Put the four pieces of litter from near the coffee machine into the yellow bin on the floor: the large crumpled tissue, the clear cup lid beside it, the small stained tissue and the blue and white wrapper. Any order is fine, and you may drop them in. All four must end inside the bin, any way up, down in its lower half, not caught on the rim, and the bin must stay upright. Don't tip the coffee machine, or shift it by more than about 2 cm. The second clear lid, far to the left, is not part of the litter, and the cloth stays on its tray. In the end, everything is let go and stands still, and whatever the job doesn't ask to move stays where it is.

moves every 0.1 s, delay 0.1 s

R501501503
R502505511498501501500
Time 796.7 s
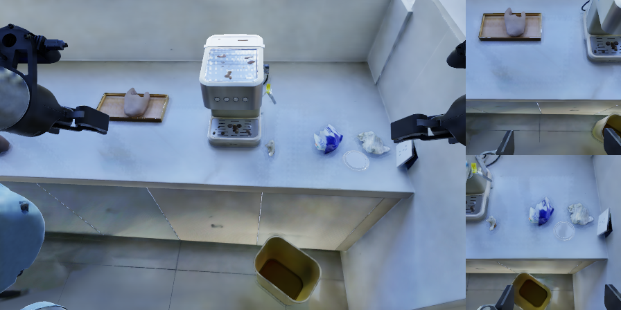C555 R583595324505588547600499492087 L431593333501588547600501495088

R504511525496502502500
R506519541493503503500
R508529558491504504500
R509542573489506505500
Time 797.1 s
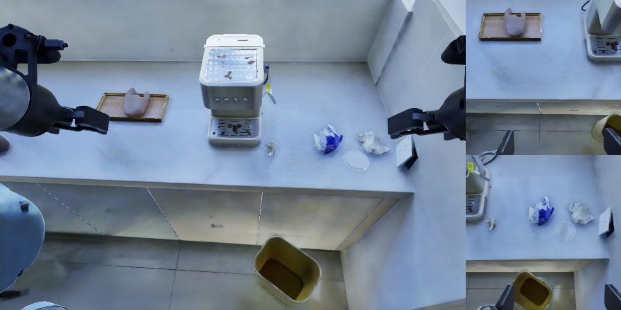C555 R584598328504590544600500491087 L431593333501588547600501495088

R508557586486507506500
R506573595485508506500
R502590601483508505500
R500574578487507504500
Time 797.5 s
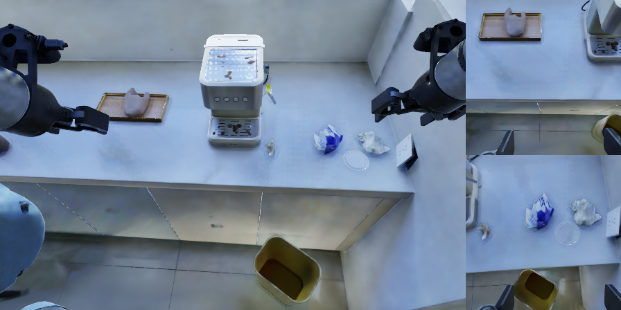C555 R586610348501594533599504486087 L431593333501588547600501495088

R497586578486507503500
R493598575485507503500
R490615576484508502500
R491594559487506502500
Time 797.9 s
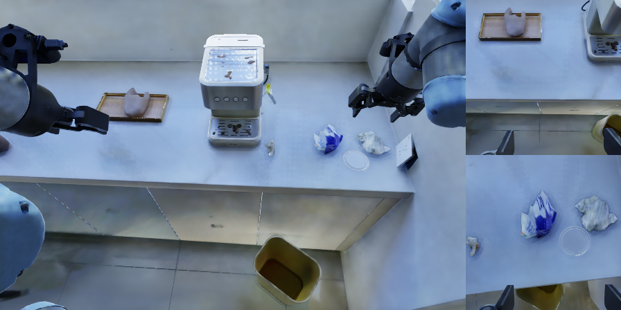C555 R586631367500598521598505479087 L431593333501588547600501495088

R488602555487506501500
R486606548488506500500
R484611544488506500500
R483609537489506499500
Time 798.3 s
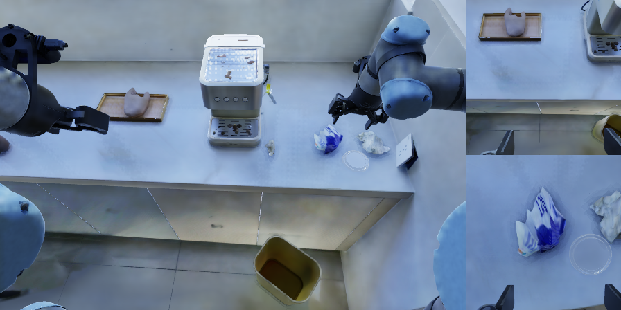C555 R584653380499599511597504474087 L431593333501588547600501495088

R484596529490505499500
R488574520492504499500
R492549512495502500500
R495529507
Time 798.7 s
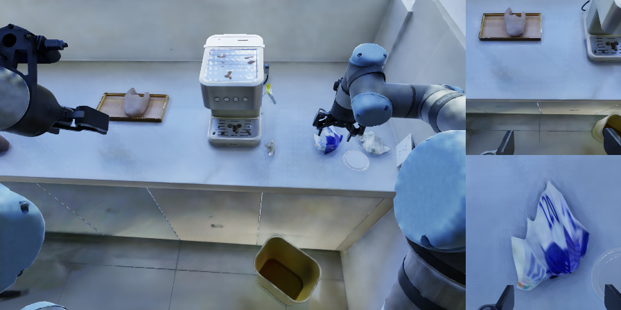C555 R580679389500600501595501469087 L431593333501588547600501495088

R497515504
R498507503
R499503502
hold
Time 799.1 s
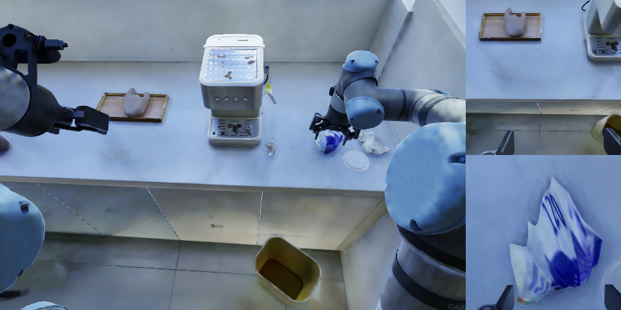C555 R579684390500600500595500469087 L431593333501588547600501495088

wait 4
R498502500
R496505500
R496511500
R497517500
R498522499
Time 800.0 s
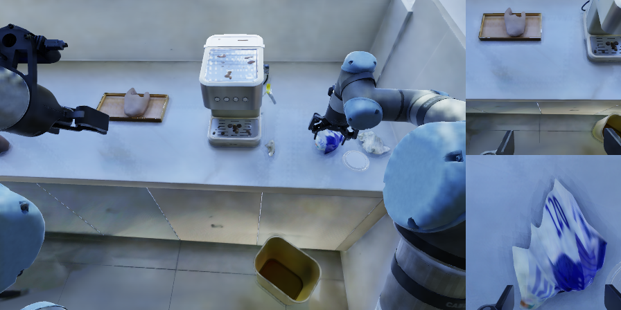C555 R579686391500600500595500469087 L431593333501588547600501495088

R499525499
R499524499
R500521499
R500518499
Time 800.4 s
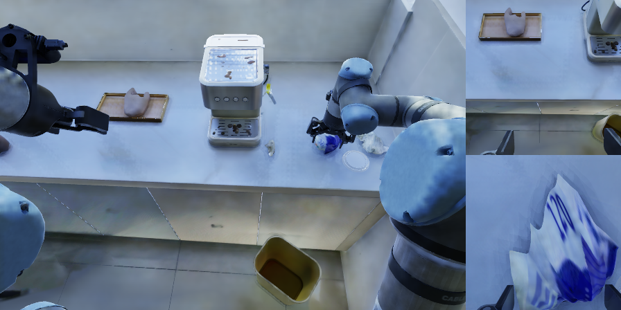C555 R578691391500600500595500469087 L431593333501588547600501495088

R500513498500499500470
R500509498500499500470
R500505498500499500470
R500503498
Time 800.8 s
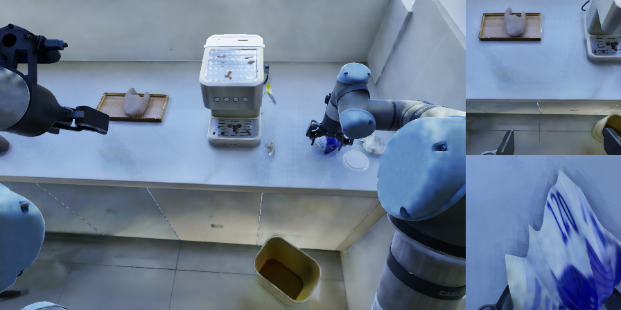C555 R578694391500600500595500469082 L431593333501588547600501495088

R500502499499500500480
R500502499499500500480
R500502499499500500480
hold
hold
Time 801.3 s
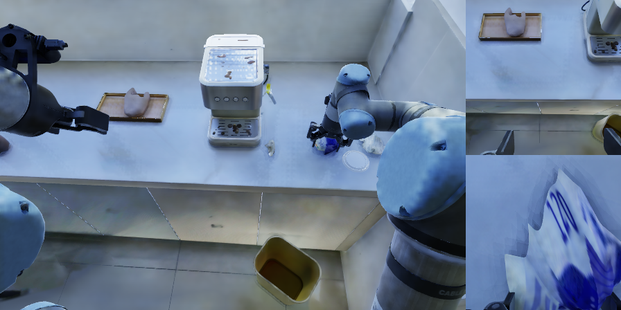C555 R578695391500600500595500469078 L431593333501588547600501495088

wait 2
R500475500
R500450500
R500451500
R500457502
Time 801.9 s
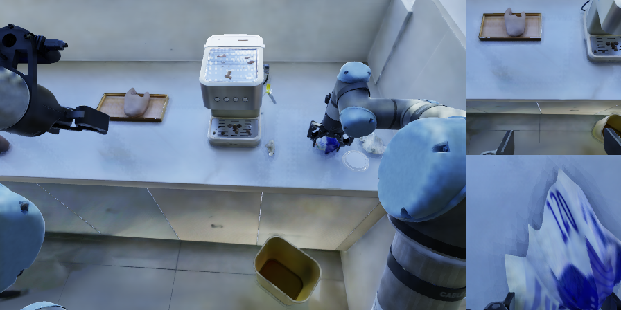C555 R578693390499600499595500469078 L431593333501588547600501495088

R500473501
R500484501
R500491501
R500494501
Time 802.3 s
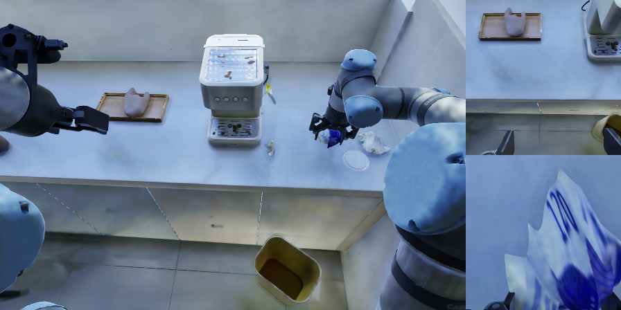C555 R578684390499600499595500469077 L431593333501588547600501495088

R500495501
R500497501
hold
hold
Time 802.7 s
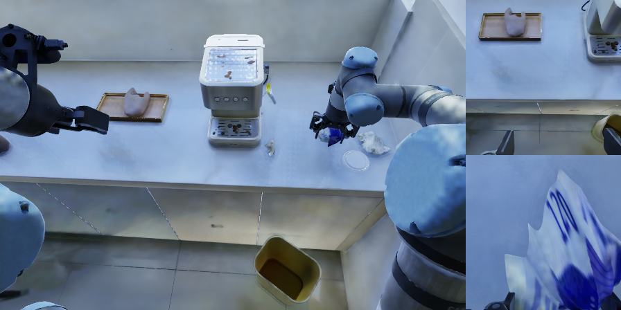C555 R578682390500600499595500469077 L431593333501588547600501495088

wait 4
R497501497500501500490
R489499487500504500490
R477497472500508500490
R463495453500513500490
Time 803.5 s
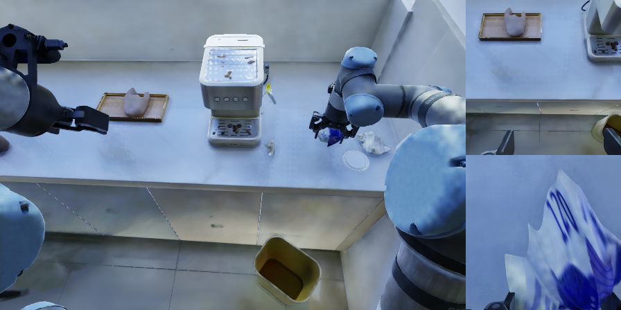C555 R577682390500600500595500468077 L431593333501588547600501495088

R451493434500518500490
R441493415500522500490
R437494399500525500490
R436497386500528500490
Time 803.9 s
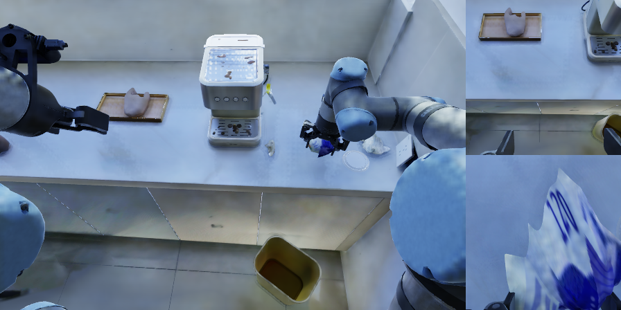C555 R568681379500600500591500458077 L431593333501588547600501495088

R452499409500522500490
R455502403500523500490
R460505399500523500490
R462507391500525500490
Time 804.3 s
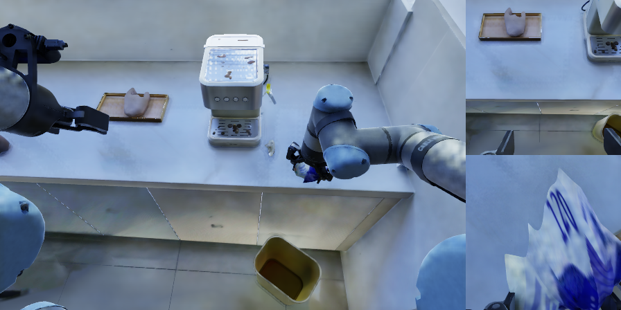C555 R553680352500600500579500438077 L431593333501588547600501495088

R466510389500525500490
R473512396500523500490
R480512411500520500490
R487510433500515500490
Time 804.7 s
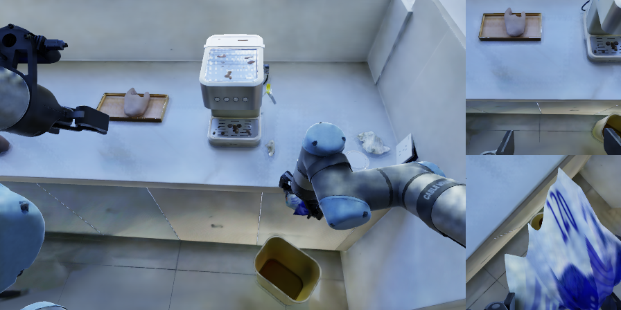C555 R544682327500600500565500424077 L431593333501588547600501495088

R492507456500510500490
R496504474500506500490
R498502486
R499501493
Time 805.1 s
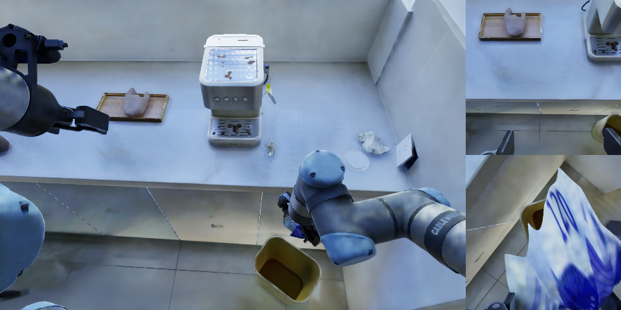C555 R541684314500600500557500418077 L431593333501588547600501495088

R500501496
R500501498
hold
hold
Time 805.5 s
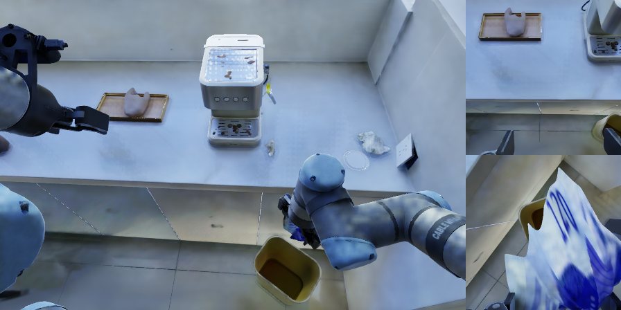C555 R541684313500600500556500417077 L431593333501588547600501495088

hold
hold
R500499500500500500514
R500499500500500500510
R500499500500500500510
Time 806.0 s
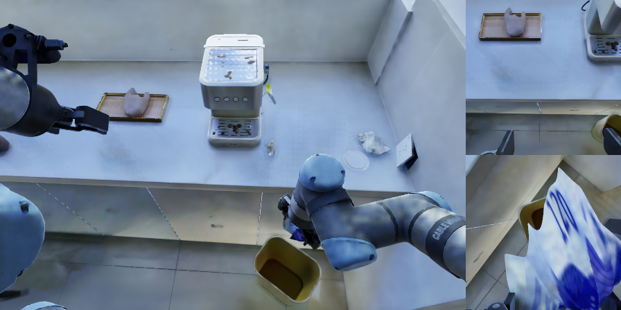C555 R541684313500600500556500417077 L431593333501588547600501495088

R500499500500500500510
R500499500500500500508
hold
hold
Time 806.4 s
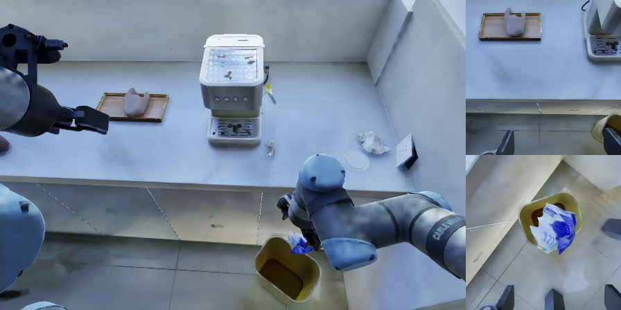C555 R541684313500600500556500417087 L431593333501588547600501495088

hold
hold
hold
hold
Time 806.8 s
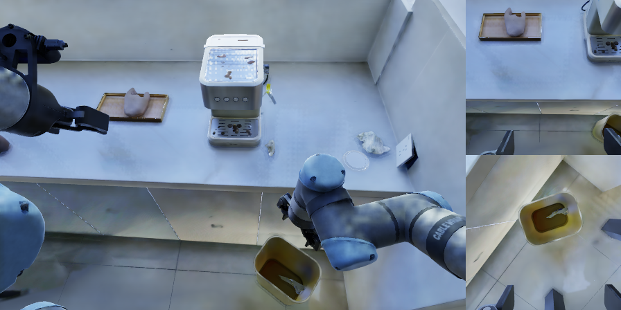C555 R541684313500600500556500417087 L431593333501588547600501495088

hold
R504500511500502500500
R515499539500509500500
R534499578500519499500
R560503617500530499500
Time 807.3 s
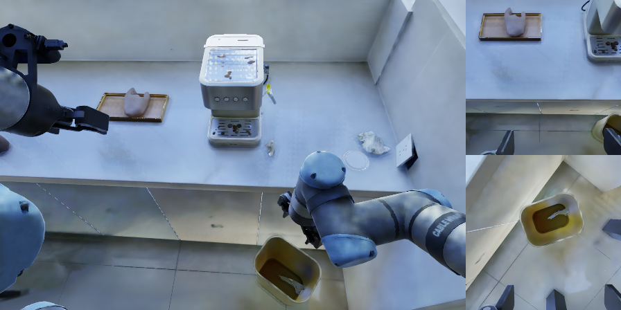C555 R542683316500600500554500416087 L431593333501588547600501495088

R555503603499527499500
R579509622500533499500
R563509590500525500500
R587515604500530499500
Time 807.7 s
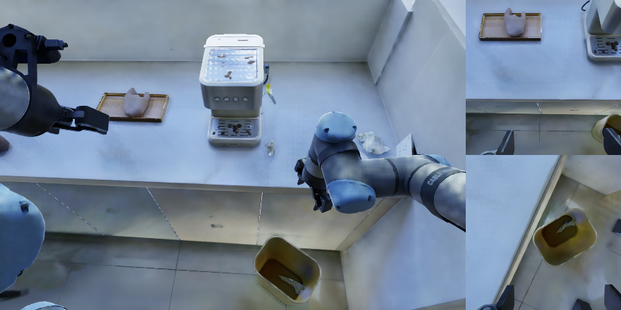C555 R555684342501600500533500406087 L431593333501588547600501495088

R569513577500523500500
R588519586500527500500
R595523582500528500500
R577519563499522500500
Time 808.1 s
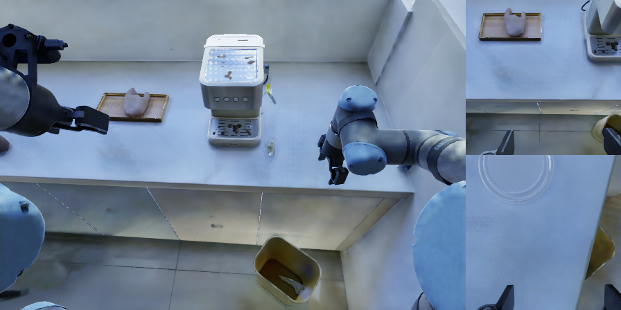C555 R574687363501600500512500401087 L431593333501588547600501495088

R566517550499518500500
R543512530499512500500
R527508517500507500500
R515505509500504500500
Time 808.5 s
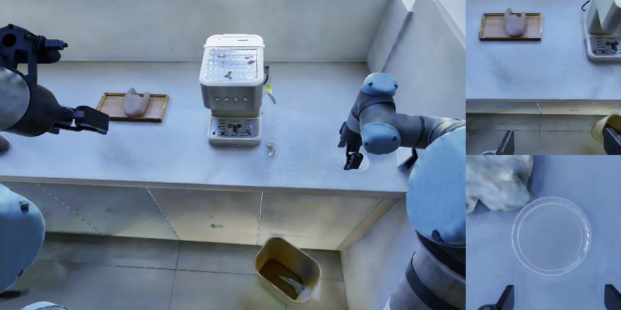C555 R591691377501600500496500400087 L431593333501588547600501495088

R508503504
R504502502
R502502501
hold
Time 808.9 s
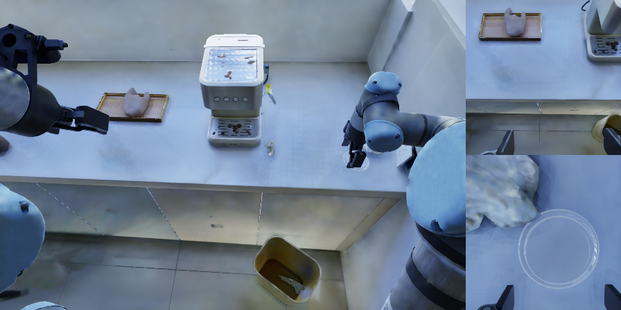C555 R593691378501600500493500400087 L431593333501588547600501495088

hold
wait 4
R501505499
R502511498
R503517498
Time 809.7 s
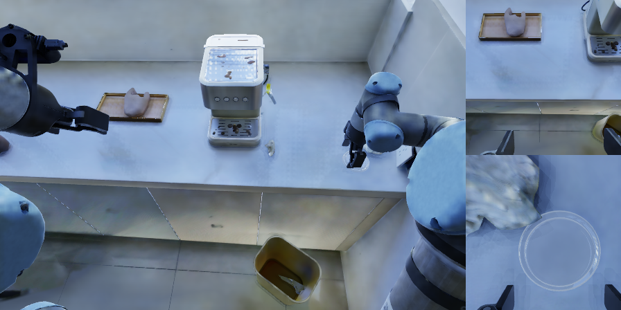C555 R594692378501600500493500400087 L431593333501588547600501495088

R504518497
R509515498
R514511498
R518508498
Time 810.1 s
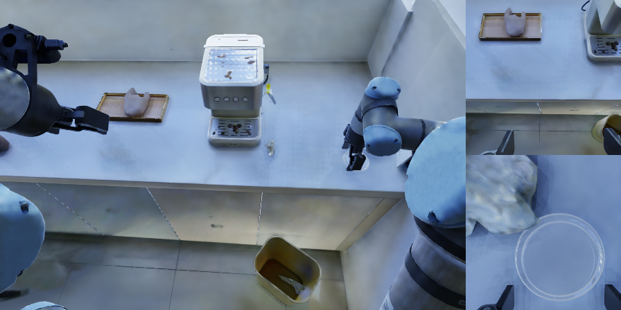C555 R595696378501600500493500400087 L431593333501588547600501495088

R516505498
R511503498
R507502498
R503501499500500500488
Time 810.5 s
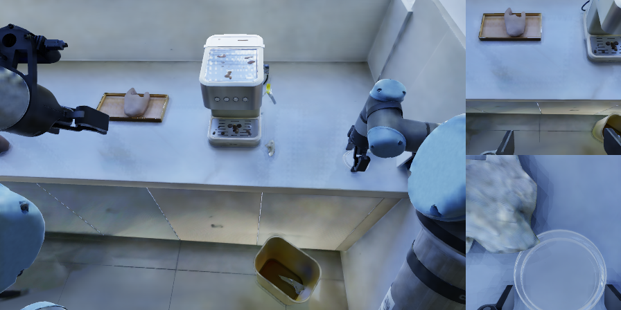C555 R598697378501600500493500400087 L431593333501588547600501495088

R502501499500500500488
R500501499500500500488
hold
R499501499499500500491
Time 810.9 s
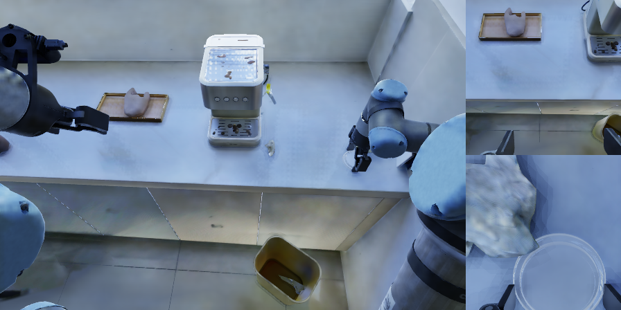C555 R599697378501600500493500400085 L431593333501588547600501495088

R499501499499500500491
R499501499499500500491
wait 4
R499476499
R499452499
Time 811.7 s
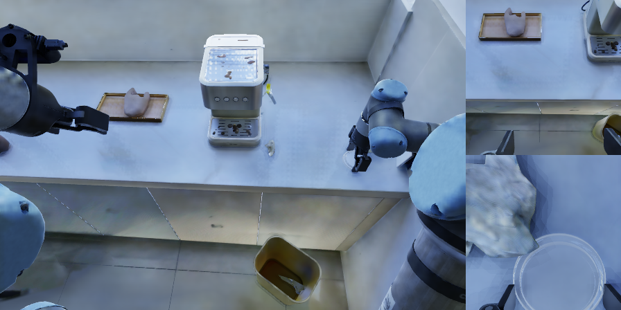C555 R599697377501600500493500400085 L431593333501588547600501495088

R499452500
R500459501
R500474501
R500485501
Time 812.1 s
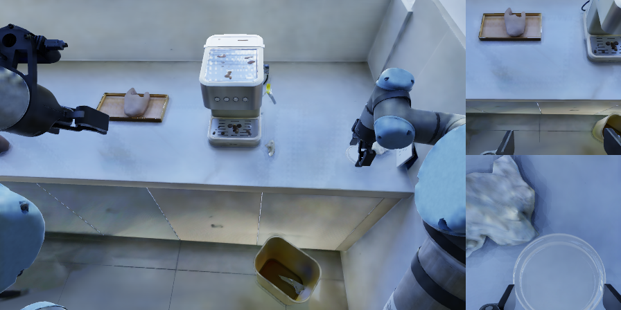C555 R599689377501600499493499400085 L431593333501588547600501495088

R500492501
R500495501
R500496501
R499498501
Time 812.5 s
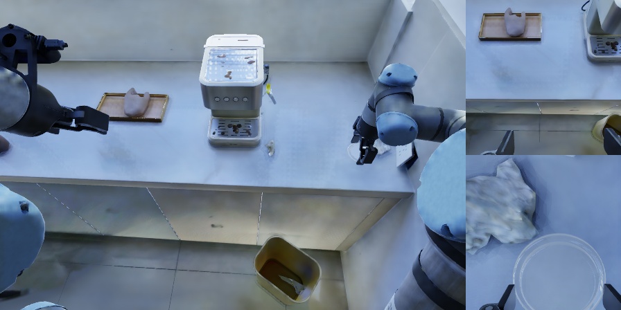C555 R599685377501600499493499400085 L431593333501588547600501495088

hold
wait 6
R491500493
R467497476500502500490
R434494449500505500490
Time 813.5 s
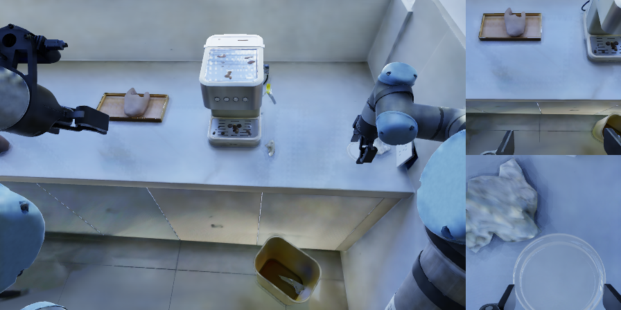C555 R598685377501600500493500400085 L431593333501588547600501495088

R402490418501508500490
R415491427501507500490
R404493404500509501490
R431496426500506501490
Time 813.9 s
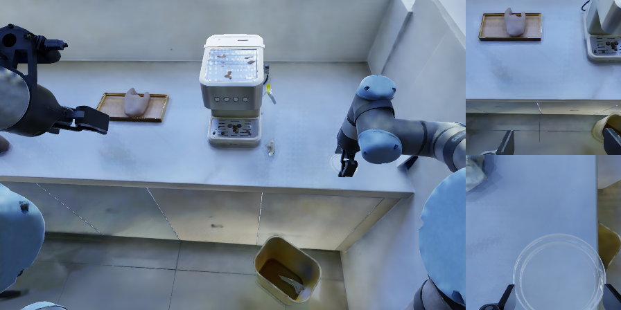C555 R579683363501600500488500401085 L431593333501588547600501495088

R423498405500508501490
R424501392500509501490
R440502410500507501490
R447504409500507501490
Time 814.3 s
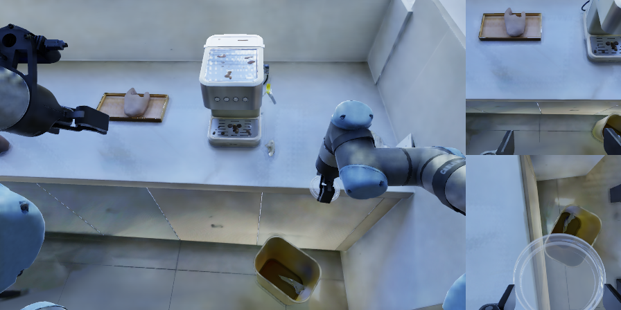C555 R560682341501600500481500402085 L431593333501588547600501495088

R461505427500505501490
R474504447500504500490
R484503466
R492501481
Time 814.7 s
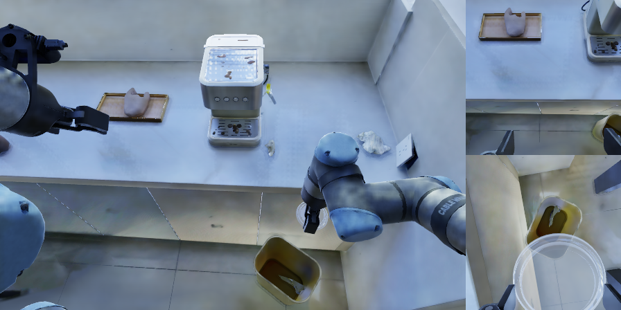C555 R550683325500600500477500403085 L431593333501588547600501495088

R496500491
R499500496
hold
hold
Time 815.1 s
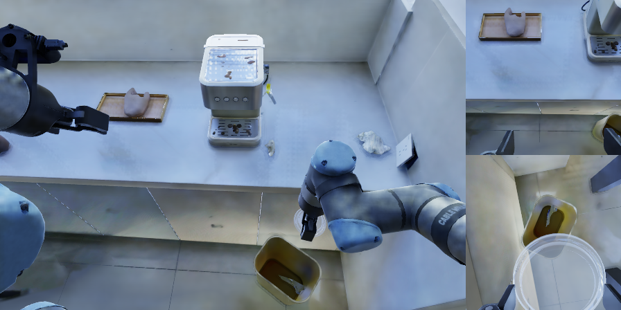C555 R548684320500600500476500403085 L431593333501588547600501495088

hold
hold
hold
R500499501500500500514
hold
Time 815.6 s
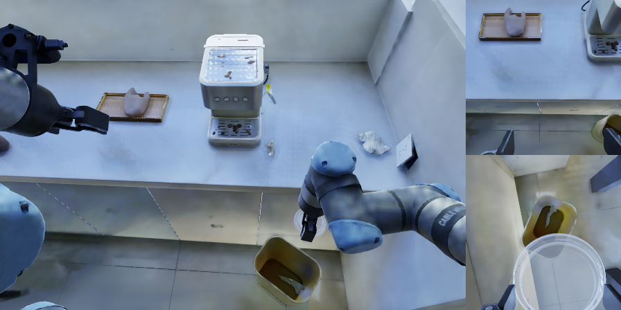C555 R548684320500600500476500403085 L431593333501588547600501495088

hold
hold
hold
hold
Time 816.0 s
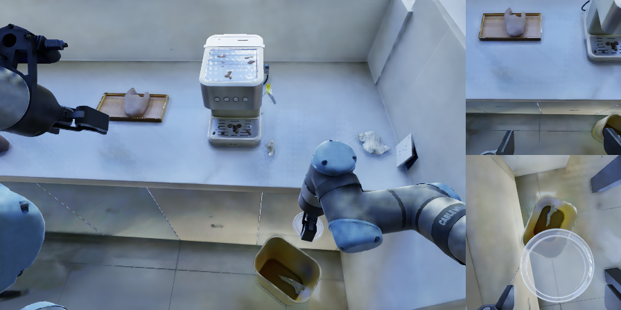C555 R548684320500600500476500403087 L431593333501588547600501495088

hold
hold
hold
hold
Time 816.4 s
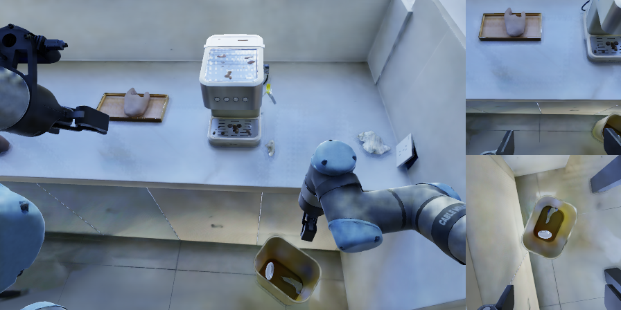C555 R548683320500600500476500403087 L431593333501588547600501495088

hold
hold
hold
hold
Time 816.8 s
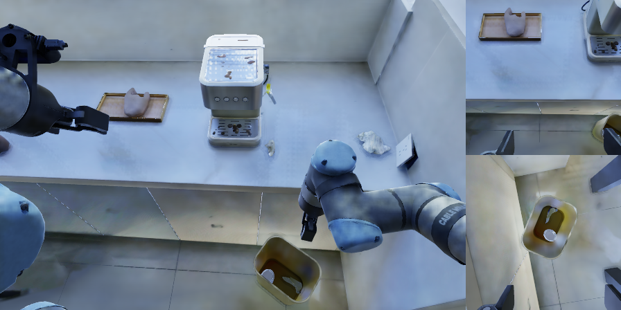C555 R548683320500600500475500403087 L431593333501588547600501495088

hold
hold
hold
R498498508500500501500
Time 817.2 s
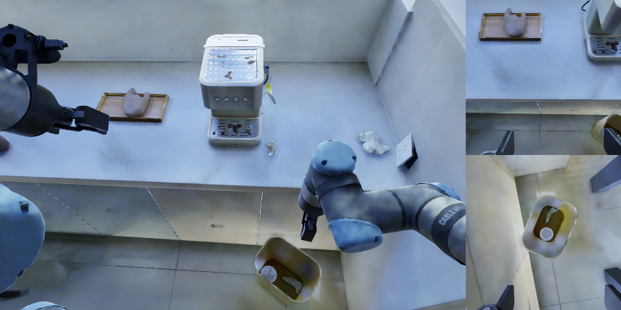C555 R548683320500600500476500403087 L431593333501588547600501495088

R492495530501502503500
R484491563502504505500
R475488598504507508500
R468488628505509510500
R473491608504508508500
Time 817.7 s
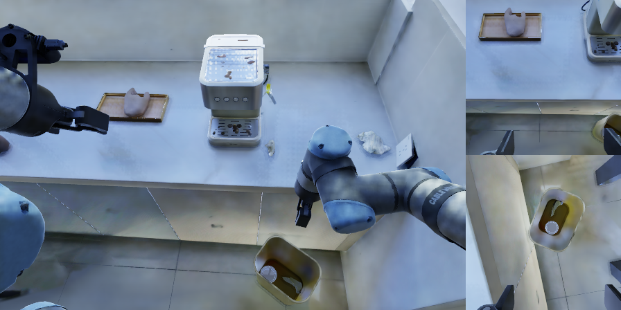C555 R545682332497600501473500404087 L431593333501588547600501495088

R471495619504509509500
R470500624504509510500
R477501598503507508500
R477505600503507509500
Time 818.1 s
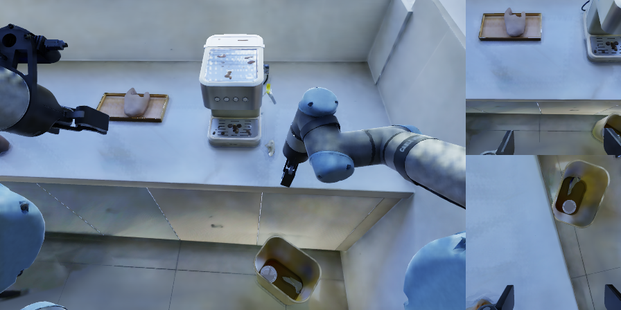C555 R538680361489599506466502406087 L431593333501588547600501495088

R480507590503507508500
R483507575502506507500
R488506554501504505500
R493504533501502503500
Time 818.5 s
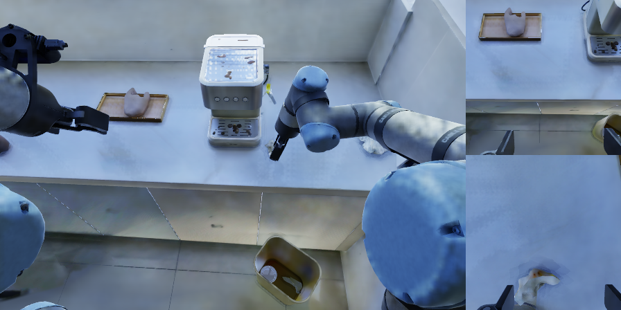C555 R533682383483598509461502408087 L431593333501588547600501495088

R497502518
R499501509
R500500505
R500500503
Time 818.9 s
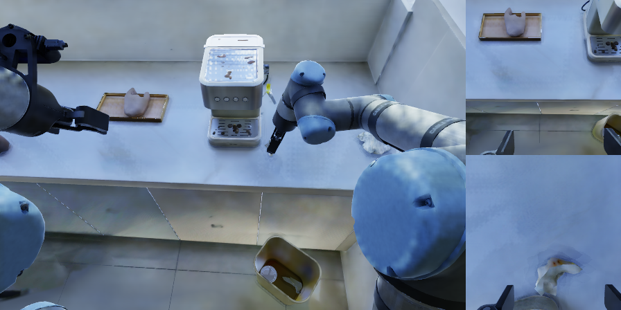C555 R532682389482598510460501408087 L431593333501588547600501495088

R501499502
hold
hold
hold
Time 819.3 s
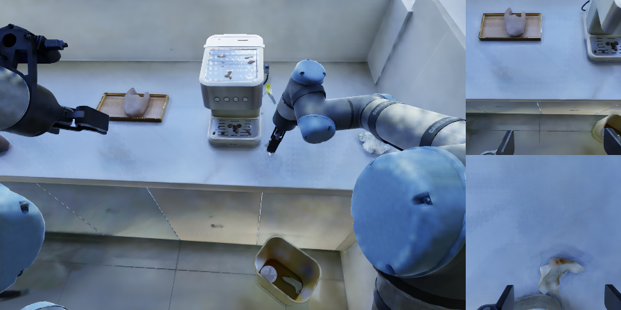C555 R532682389481598510460501409087 L431593333501588547600501495088

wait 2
R499506499
R498512499
R497518500
R496523500
R496525500
R496526500
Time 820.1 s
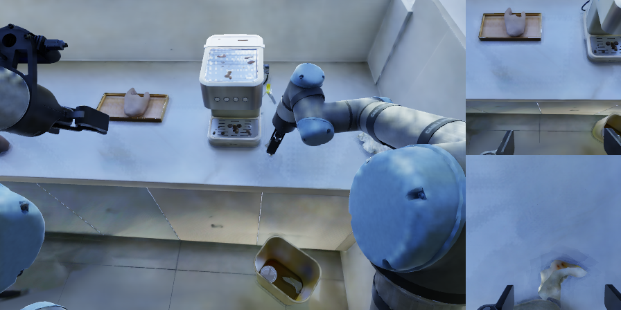C555 R532685390481598510460502409087 L431593333501588547600501495088

R496524500
R496520500
R496517500
R497512499500500500460
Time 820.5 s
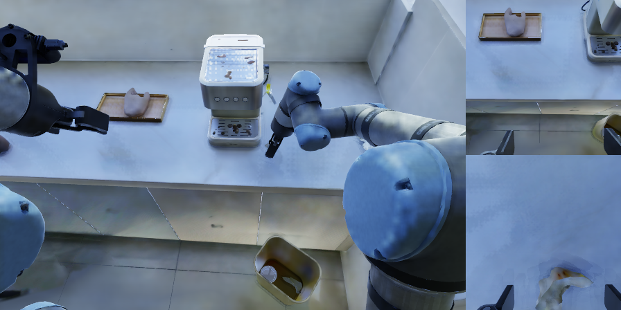C555 R531691390481598510460502409087 L431593333501588547600501495088

R498508499500500500460
R499505499500500500460
R499504499
R499503499499501500460
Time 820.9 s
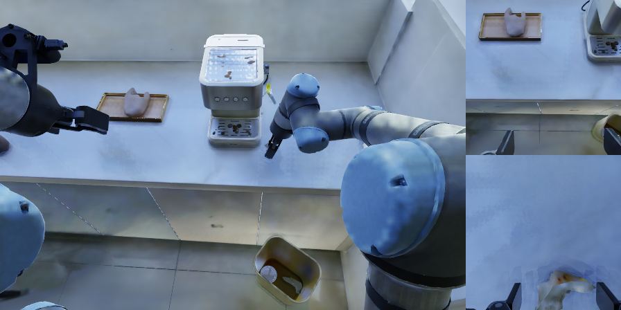C555 R530693390481598510460502409074 L431593333501588547600501495088

R499502499499501500460
R499501499499500500461
R500501499500500500461
R500500500500500500461
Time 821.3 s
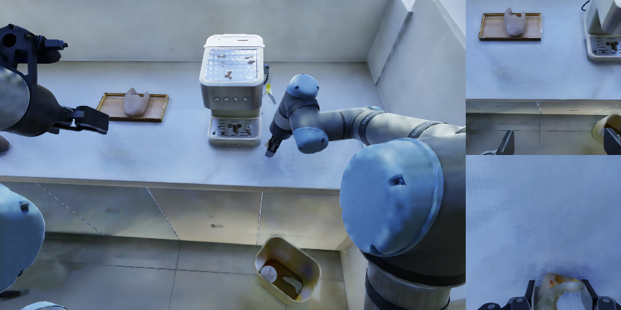C555 R530693390481598510459501409048 L431593333501588547600501495088

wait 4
R500475500
R500451500
R500451500
R500458501
R500473501
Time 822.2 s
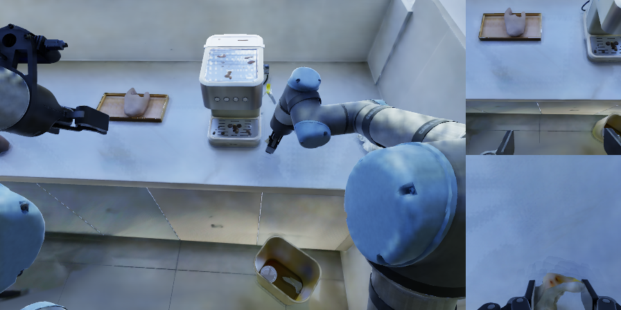C555 R530686390481598509459501409048 L431593333501588547600501495088

R500485501
R500491501
R500494501
R500496501
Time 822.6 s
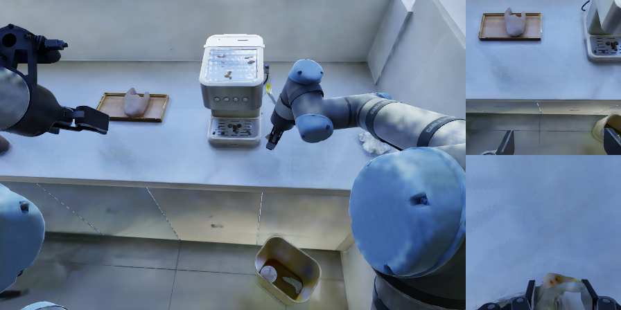C555 R530682389481598509459501409048 L431593333501588547600501495088

R500498501
hold
hold
hold
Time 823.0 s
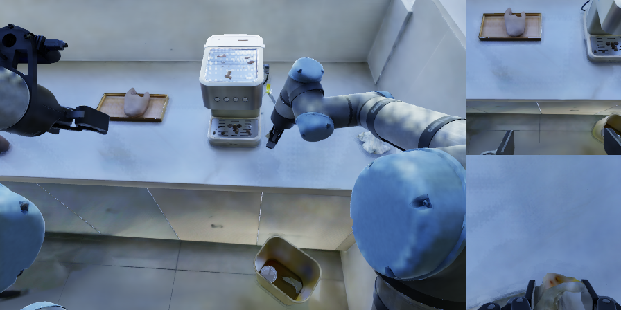C555 R530681390481598510459501409048 L431593333501588547600501495088

hold
R502500493500499499490
R508498474499496497490
R518496444499493495490
R528495410498489492490
R537496379497485489490
R531498398497488491490
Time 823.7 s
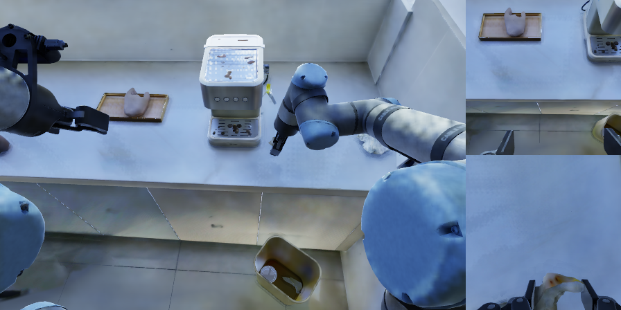C555 R533680382484598509462502407048 L431593333501588547600501495088

R536502382497486490490
R538508374496485490490
R530508398497488492490
R532512393496487492490
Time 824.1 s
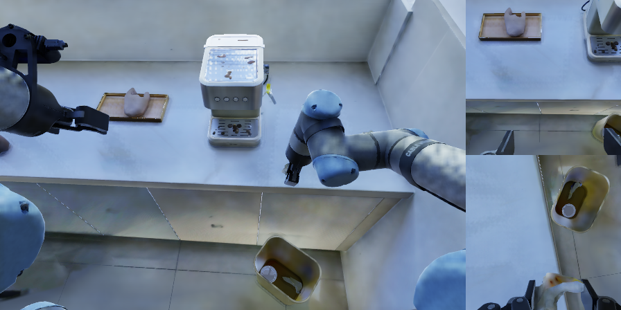C555 R542680351492600504475502403048 L431593333501588547600501495088

R529514401496488492490
R525514416497490493490
R518511439498493495490
R511507462499495497490
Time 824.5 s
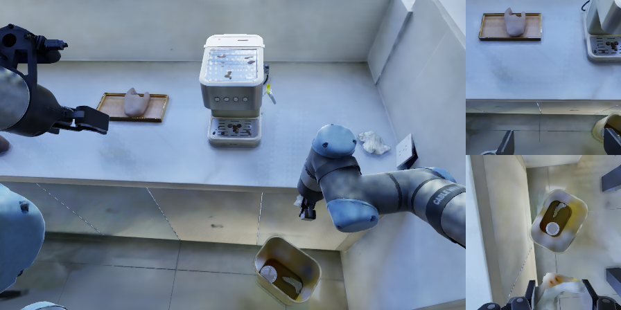C555 R548682327498600501485501401048 L431593333501588547600501495088

R506504479499497499490
R503503489
R501502495
R501501497
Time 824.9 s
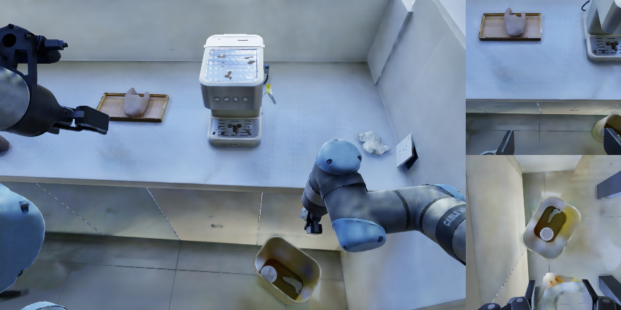C555 R550683321500600500488500401048 L431593333501588547600501495088

hold
hold
hold
hold
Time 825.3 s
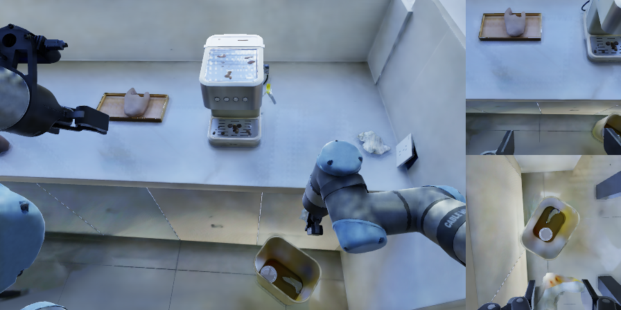C555 R550684320500600500488500401048 L431593333501588547600501495088

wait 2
R500500501500501500539
R500499501500501500539
R500499501500501500539
R500499501500500500539
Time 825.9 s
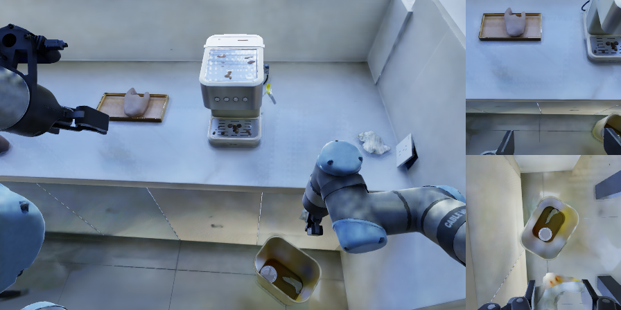C555 R550684320500600500488500401050 L431593333501588547600501495088

R500499501500500500534
R500500500500500500520
R500500500500500500506
hold
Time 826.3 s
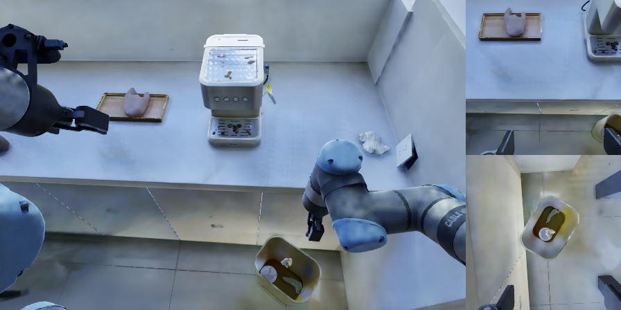C555 R550683320500600500488500401087 L431593333501588547600501495088

hold
hold
hold
hold
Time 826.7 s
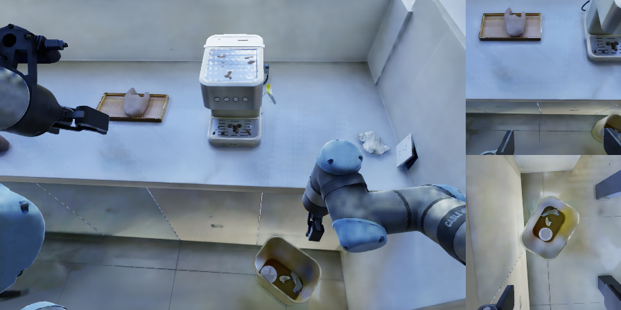C555 R550683320500600500488500401087 L431593333501588547600501495088

hold
R503499509500499499500
R514497534501496498500
R533494570502491495500
R556493608503486493500
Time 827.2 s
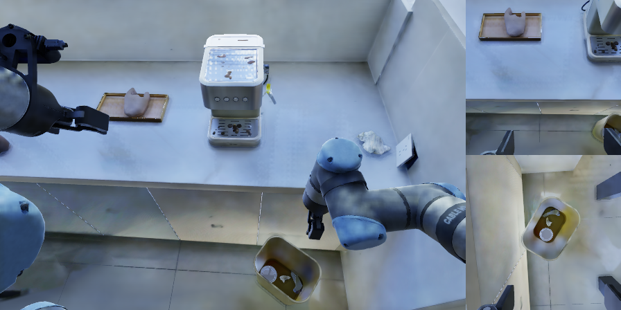C555 R551683321500600500488500401087 L431593333501588547600501495088

R551494595502488493500
R571497616502485492500
R556499587501489493500
R578502604501486492500
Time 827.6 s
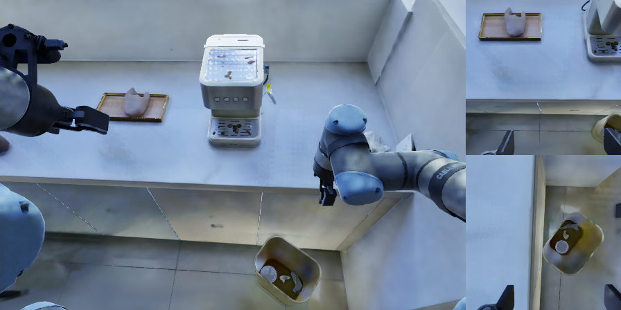C555 R562682343505600502498502400087 L431593333501588547600501495088

R596507614500484490500
R582507593500487492500
R593511593499486491500
R590513582498487492500
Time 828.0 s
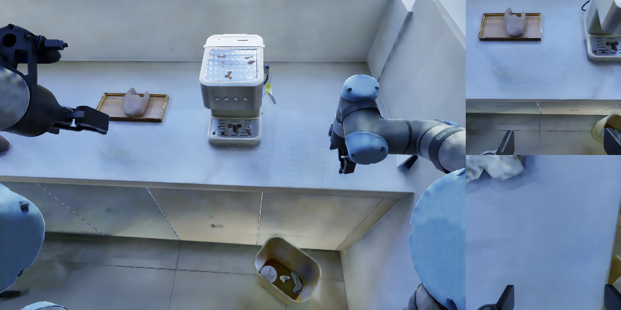C555 R584683371512599504511502401087 L431593333501588547600501495088

R579512567498489493500
R558510547498492495500
R536506528499495497500
R519504514
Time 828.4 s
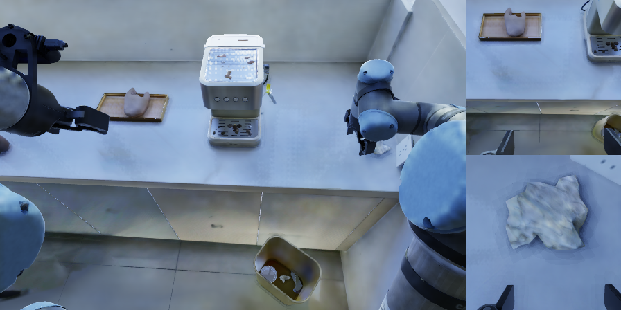C555 R601685386517598504520500402087 L431593333501588547600501495088

R509502507
R504501503
R502500502
hold
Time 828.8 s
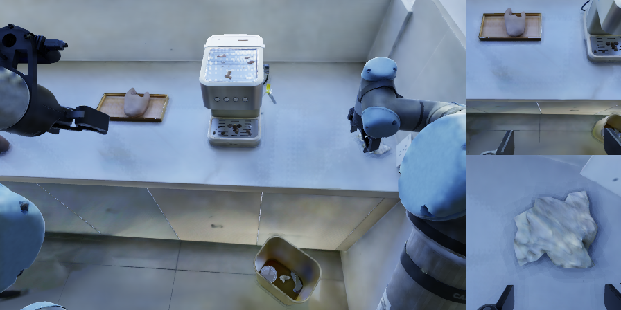C555 R606686390518598504522499402087 L431593333501588547600501495088

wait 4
R501506500
R502512500
R503517500
R504522499
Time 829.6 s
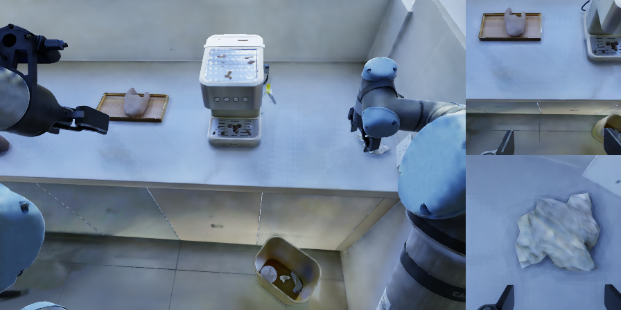C555 R606687390519598504522500402087 L431593333501588547600501495088

R504524499
R504525500
R504522500
R504517500
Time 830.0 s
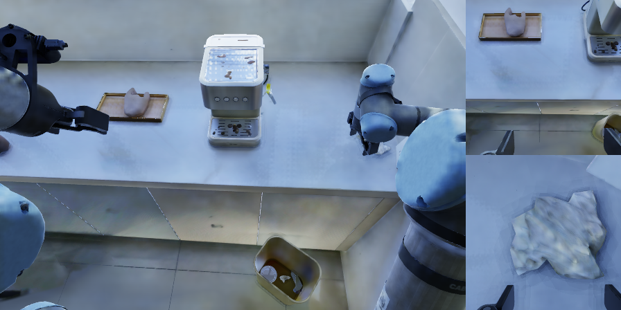C555 R607692391519598504522500402087 L431593333501588547600501495088

R504513500
R503508499
R503505499
R503503499
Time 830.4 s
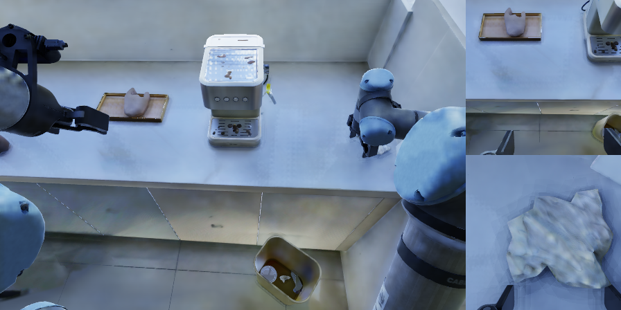C555 R608695391519598504522500402087 L431593333501588547600501495088

R503502500
R503502500
R504502500
R506501501
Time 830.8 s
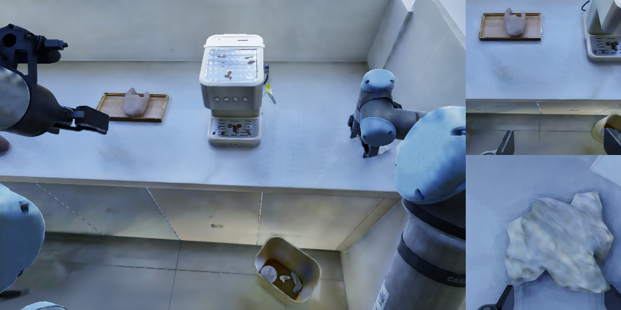C555 R609696391519598504522500402087 L431593333501588547600501495088

R509501502
R508500502
R506500502
R503500501500500500488
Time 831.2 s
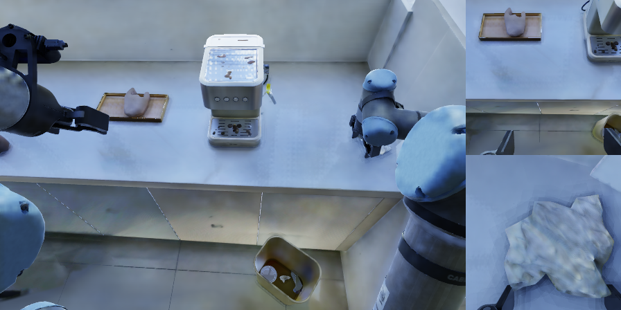C555 R610696391519598504522500402087 L431593333501588547600501495088

R502501500500500500488
R501501500500500500488
hold
R500501500500500500490
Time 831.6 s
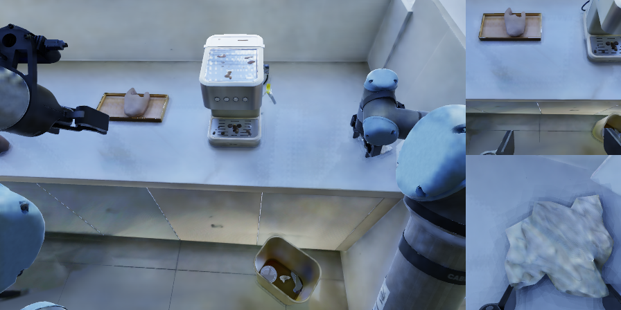C555 R611696391519598504522500402084 L431593333501588547600501495088

R500501500500500500490
R500500499500500500490
R500500499
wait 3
R499476499
R499451499
R499452500
R500458502
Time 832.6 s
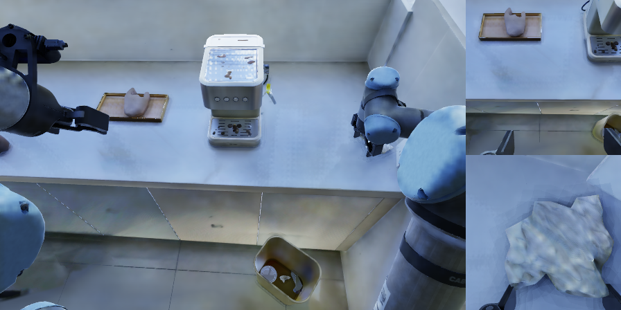C555 R611694391519598503522499402084 L431593333501588547600501495088

R500473502
R500485501
R500491501
R500494501
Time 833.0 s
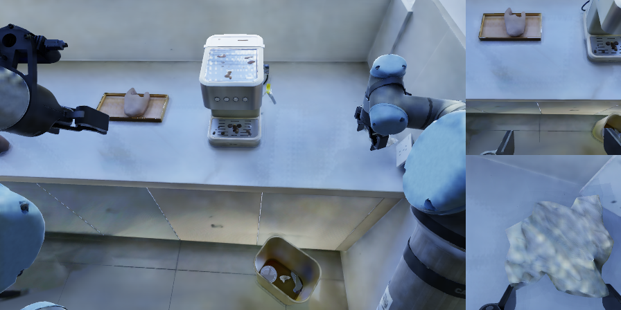C555 R611685391519598503522499402084 L431593333501588547600501495088

R500496501
R500498501
hold
hold
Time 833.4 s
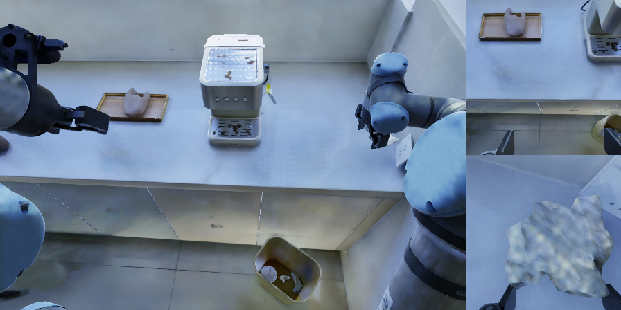C555 R611684391519598504522500402084 L431593333501588547600501495088

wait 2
R489500495
R460497479500499503490
R420494452500499505490
R380491418500499508490
R395493426500500507490
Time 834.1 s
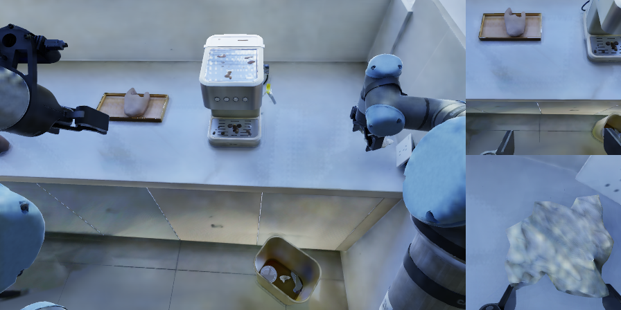C555 R603683387517598504522500403084 L431593333501588547600501495088

R378494398499500509490
R410497419499500507490
R397499391498500508490
R424501414498500506490
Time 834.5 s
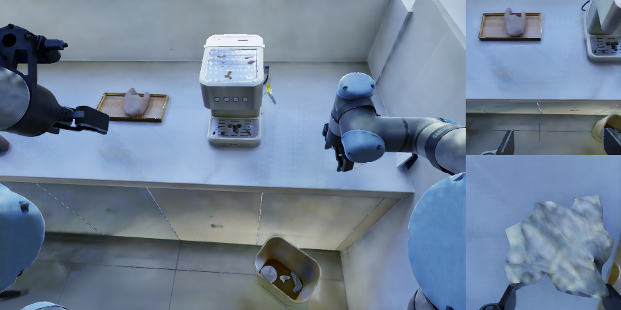C555 R575681367510599504522502403084 L431593333501588547600501495088

R414504388497500507490
R437504413498500505490
R434507395497500506490
R441509392497500506490
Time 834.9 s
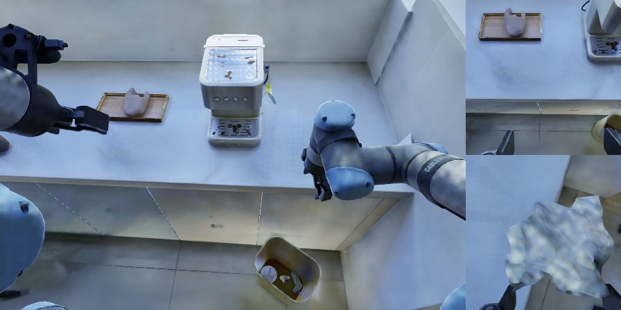C555 R555681344505600503522501403084 L431593333501588547600501495088

R451509403497500505490
R466508427498500504490
R480506454
R490504475
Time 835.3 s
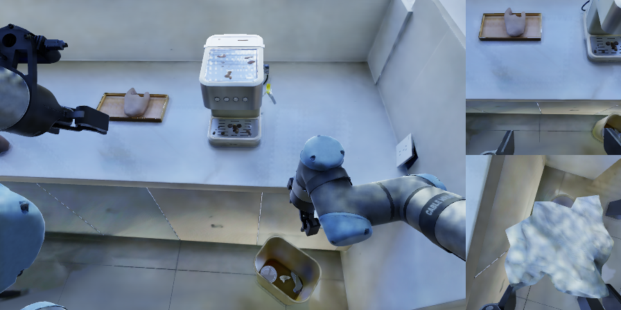C555 R543683322501600501522500402084 L431593333501588547600501495088

R495502487
R498501493
R499501496
R500501498
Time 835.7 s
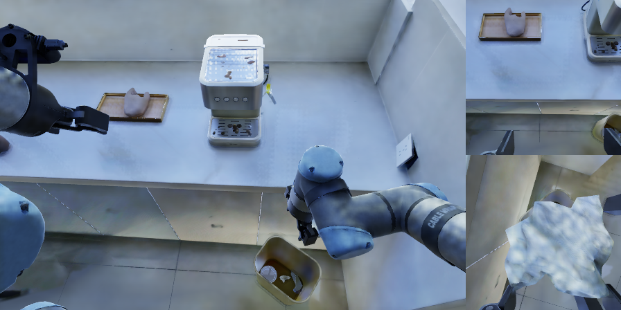C555 R541683317500600500522500402084 L431593333501588547600501495088

hold
hold
hold
hold
R500499501500500500514
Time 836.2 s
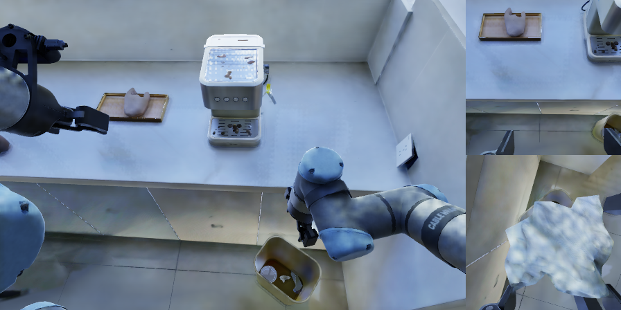C555 R541684317500600500522500402084 L431593333501588547600501495088

hold
R500498501
R500498501
R500477500
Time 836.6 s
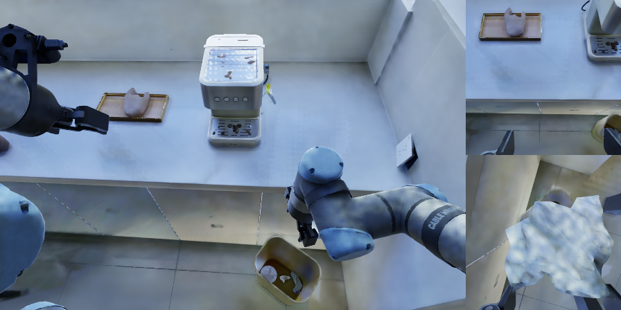C555 R541684317500600500522500402086 L431593333501588547600501495088

R500455500
R500457500
R500465500
R500478500
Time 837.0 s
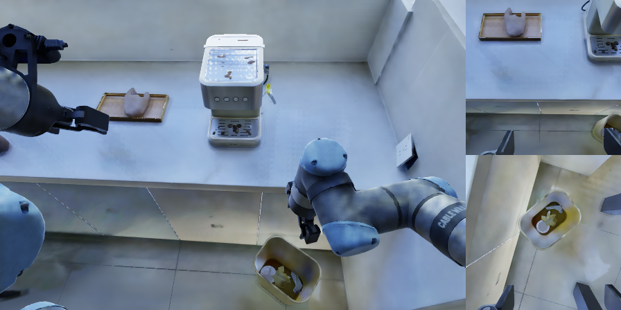C555 R541677317500600500522500402087 L431593333501588547600501495088

R500489500
R500494500
R500498500
hold
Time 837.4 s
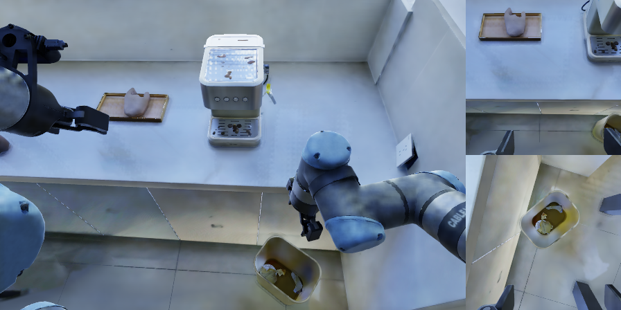C555 R541672317500600500522500402087 L431593333501588547600501495088

hold
hold
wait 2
R500502499
hold
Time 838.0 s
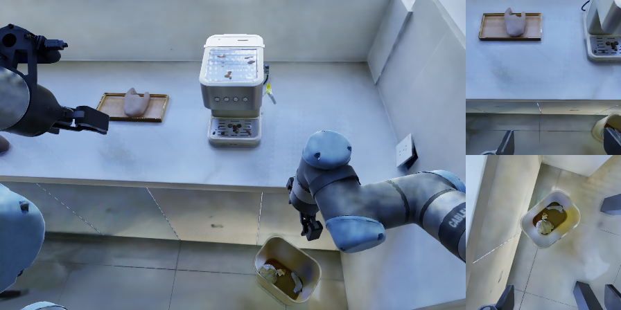C555 R541672317500600500522501402087 L431593333501588547600501495088

hold
hold
hold
hold
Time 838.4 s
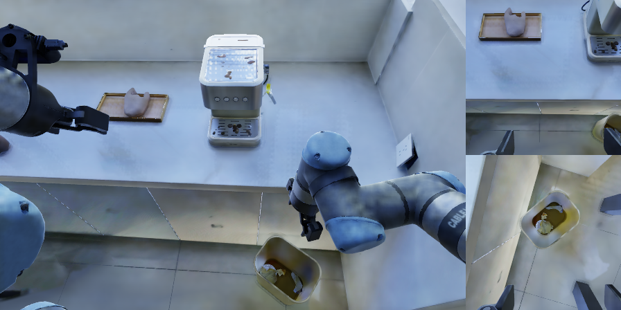C555 R541673317500600500522500402087 L431593333501588547600501495088

hold
hold
hold
hold
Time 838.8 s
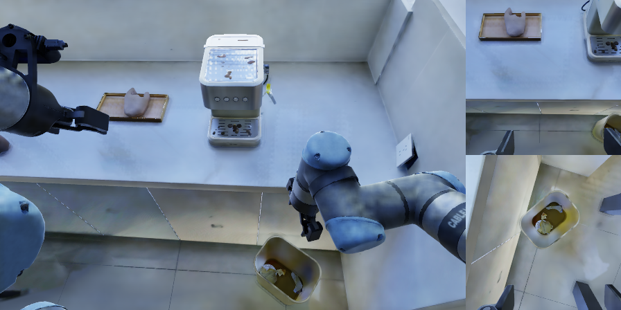C555 R541673317500600500522500402087 L431593333501588547600501495088

hold
hold
hold
hold
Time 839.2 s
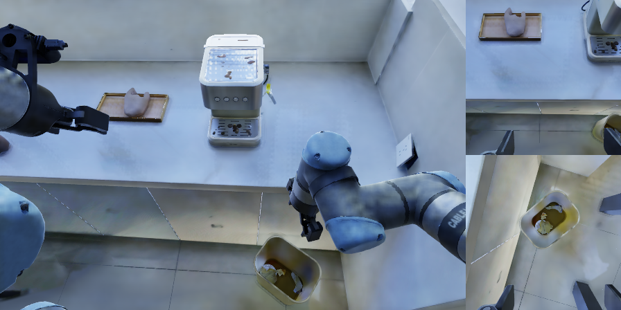C555 R541673317500600500522500402087 L431593333501588547600501495088

hold
hold
hold
hold
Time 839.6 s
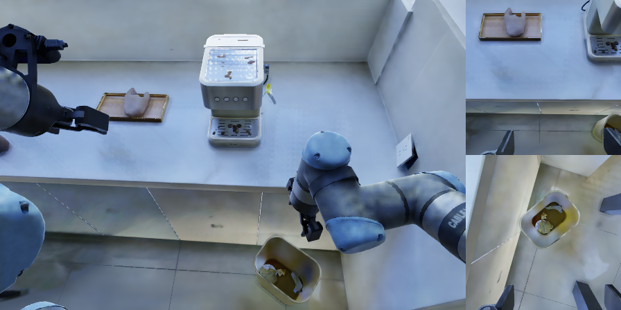C555 R541672317500600500522500402087 L431593333501588547600501495088

done
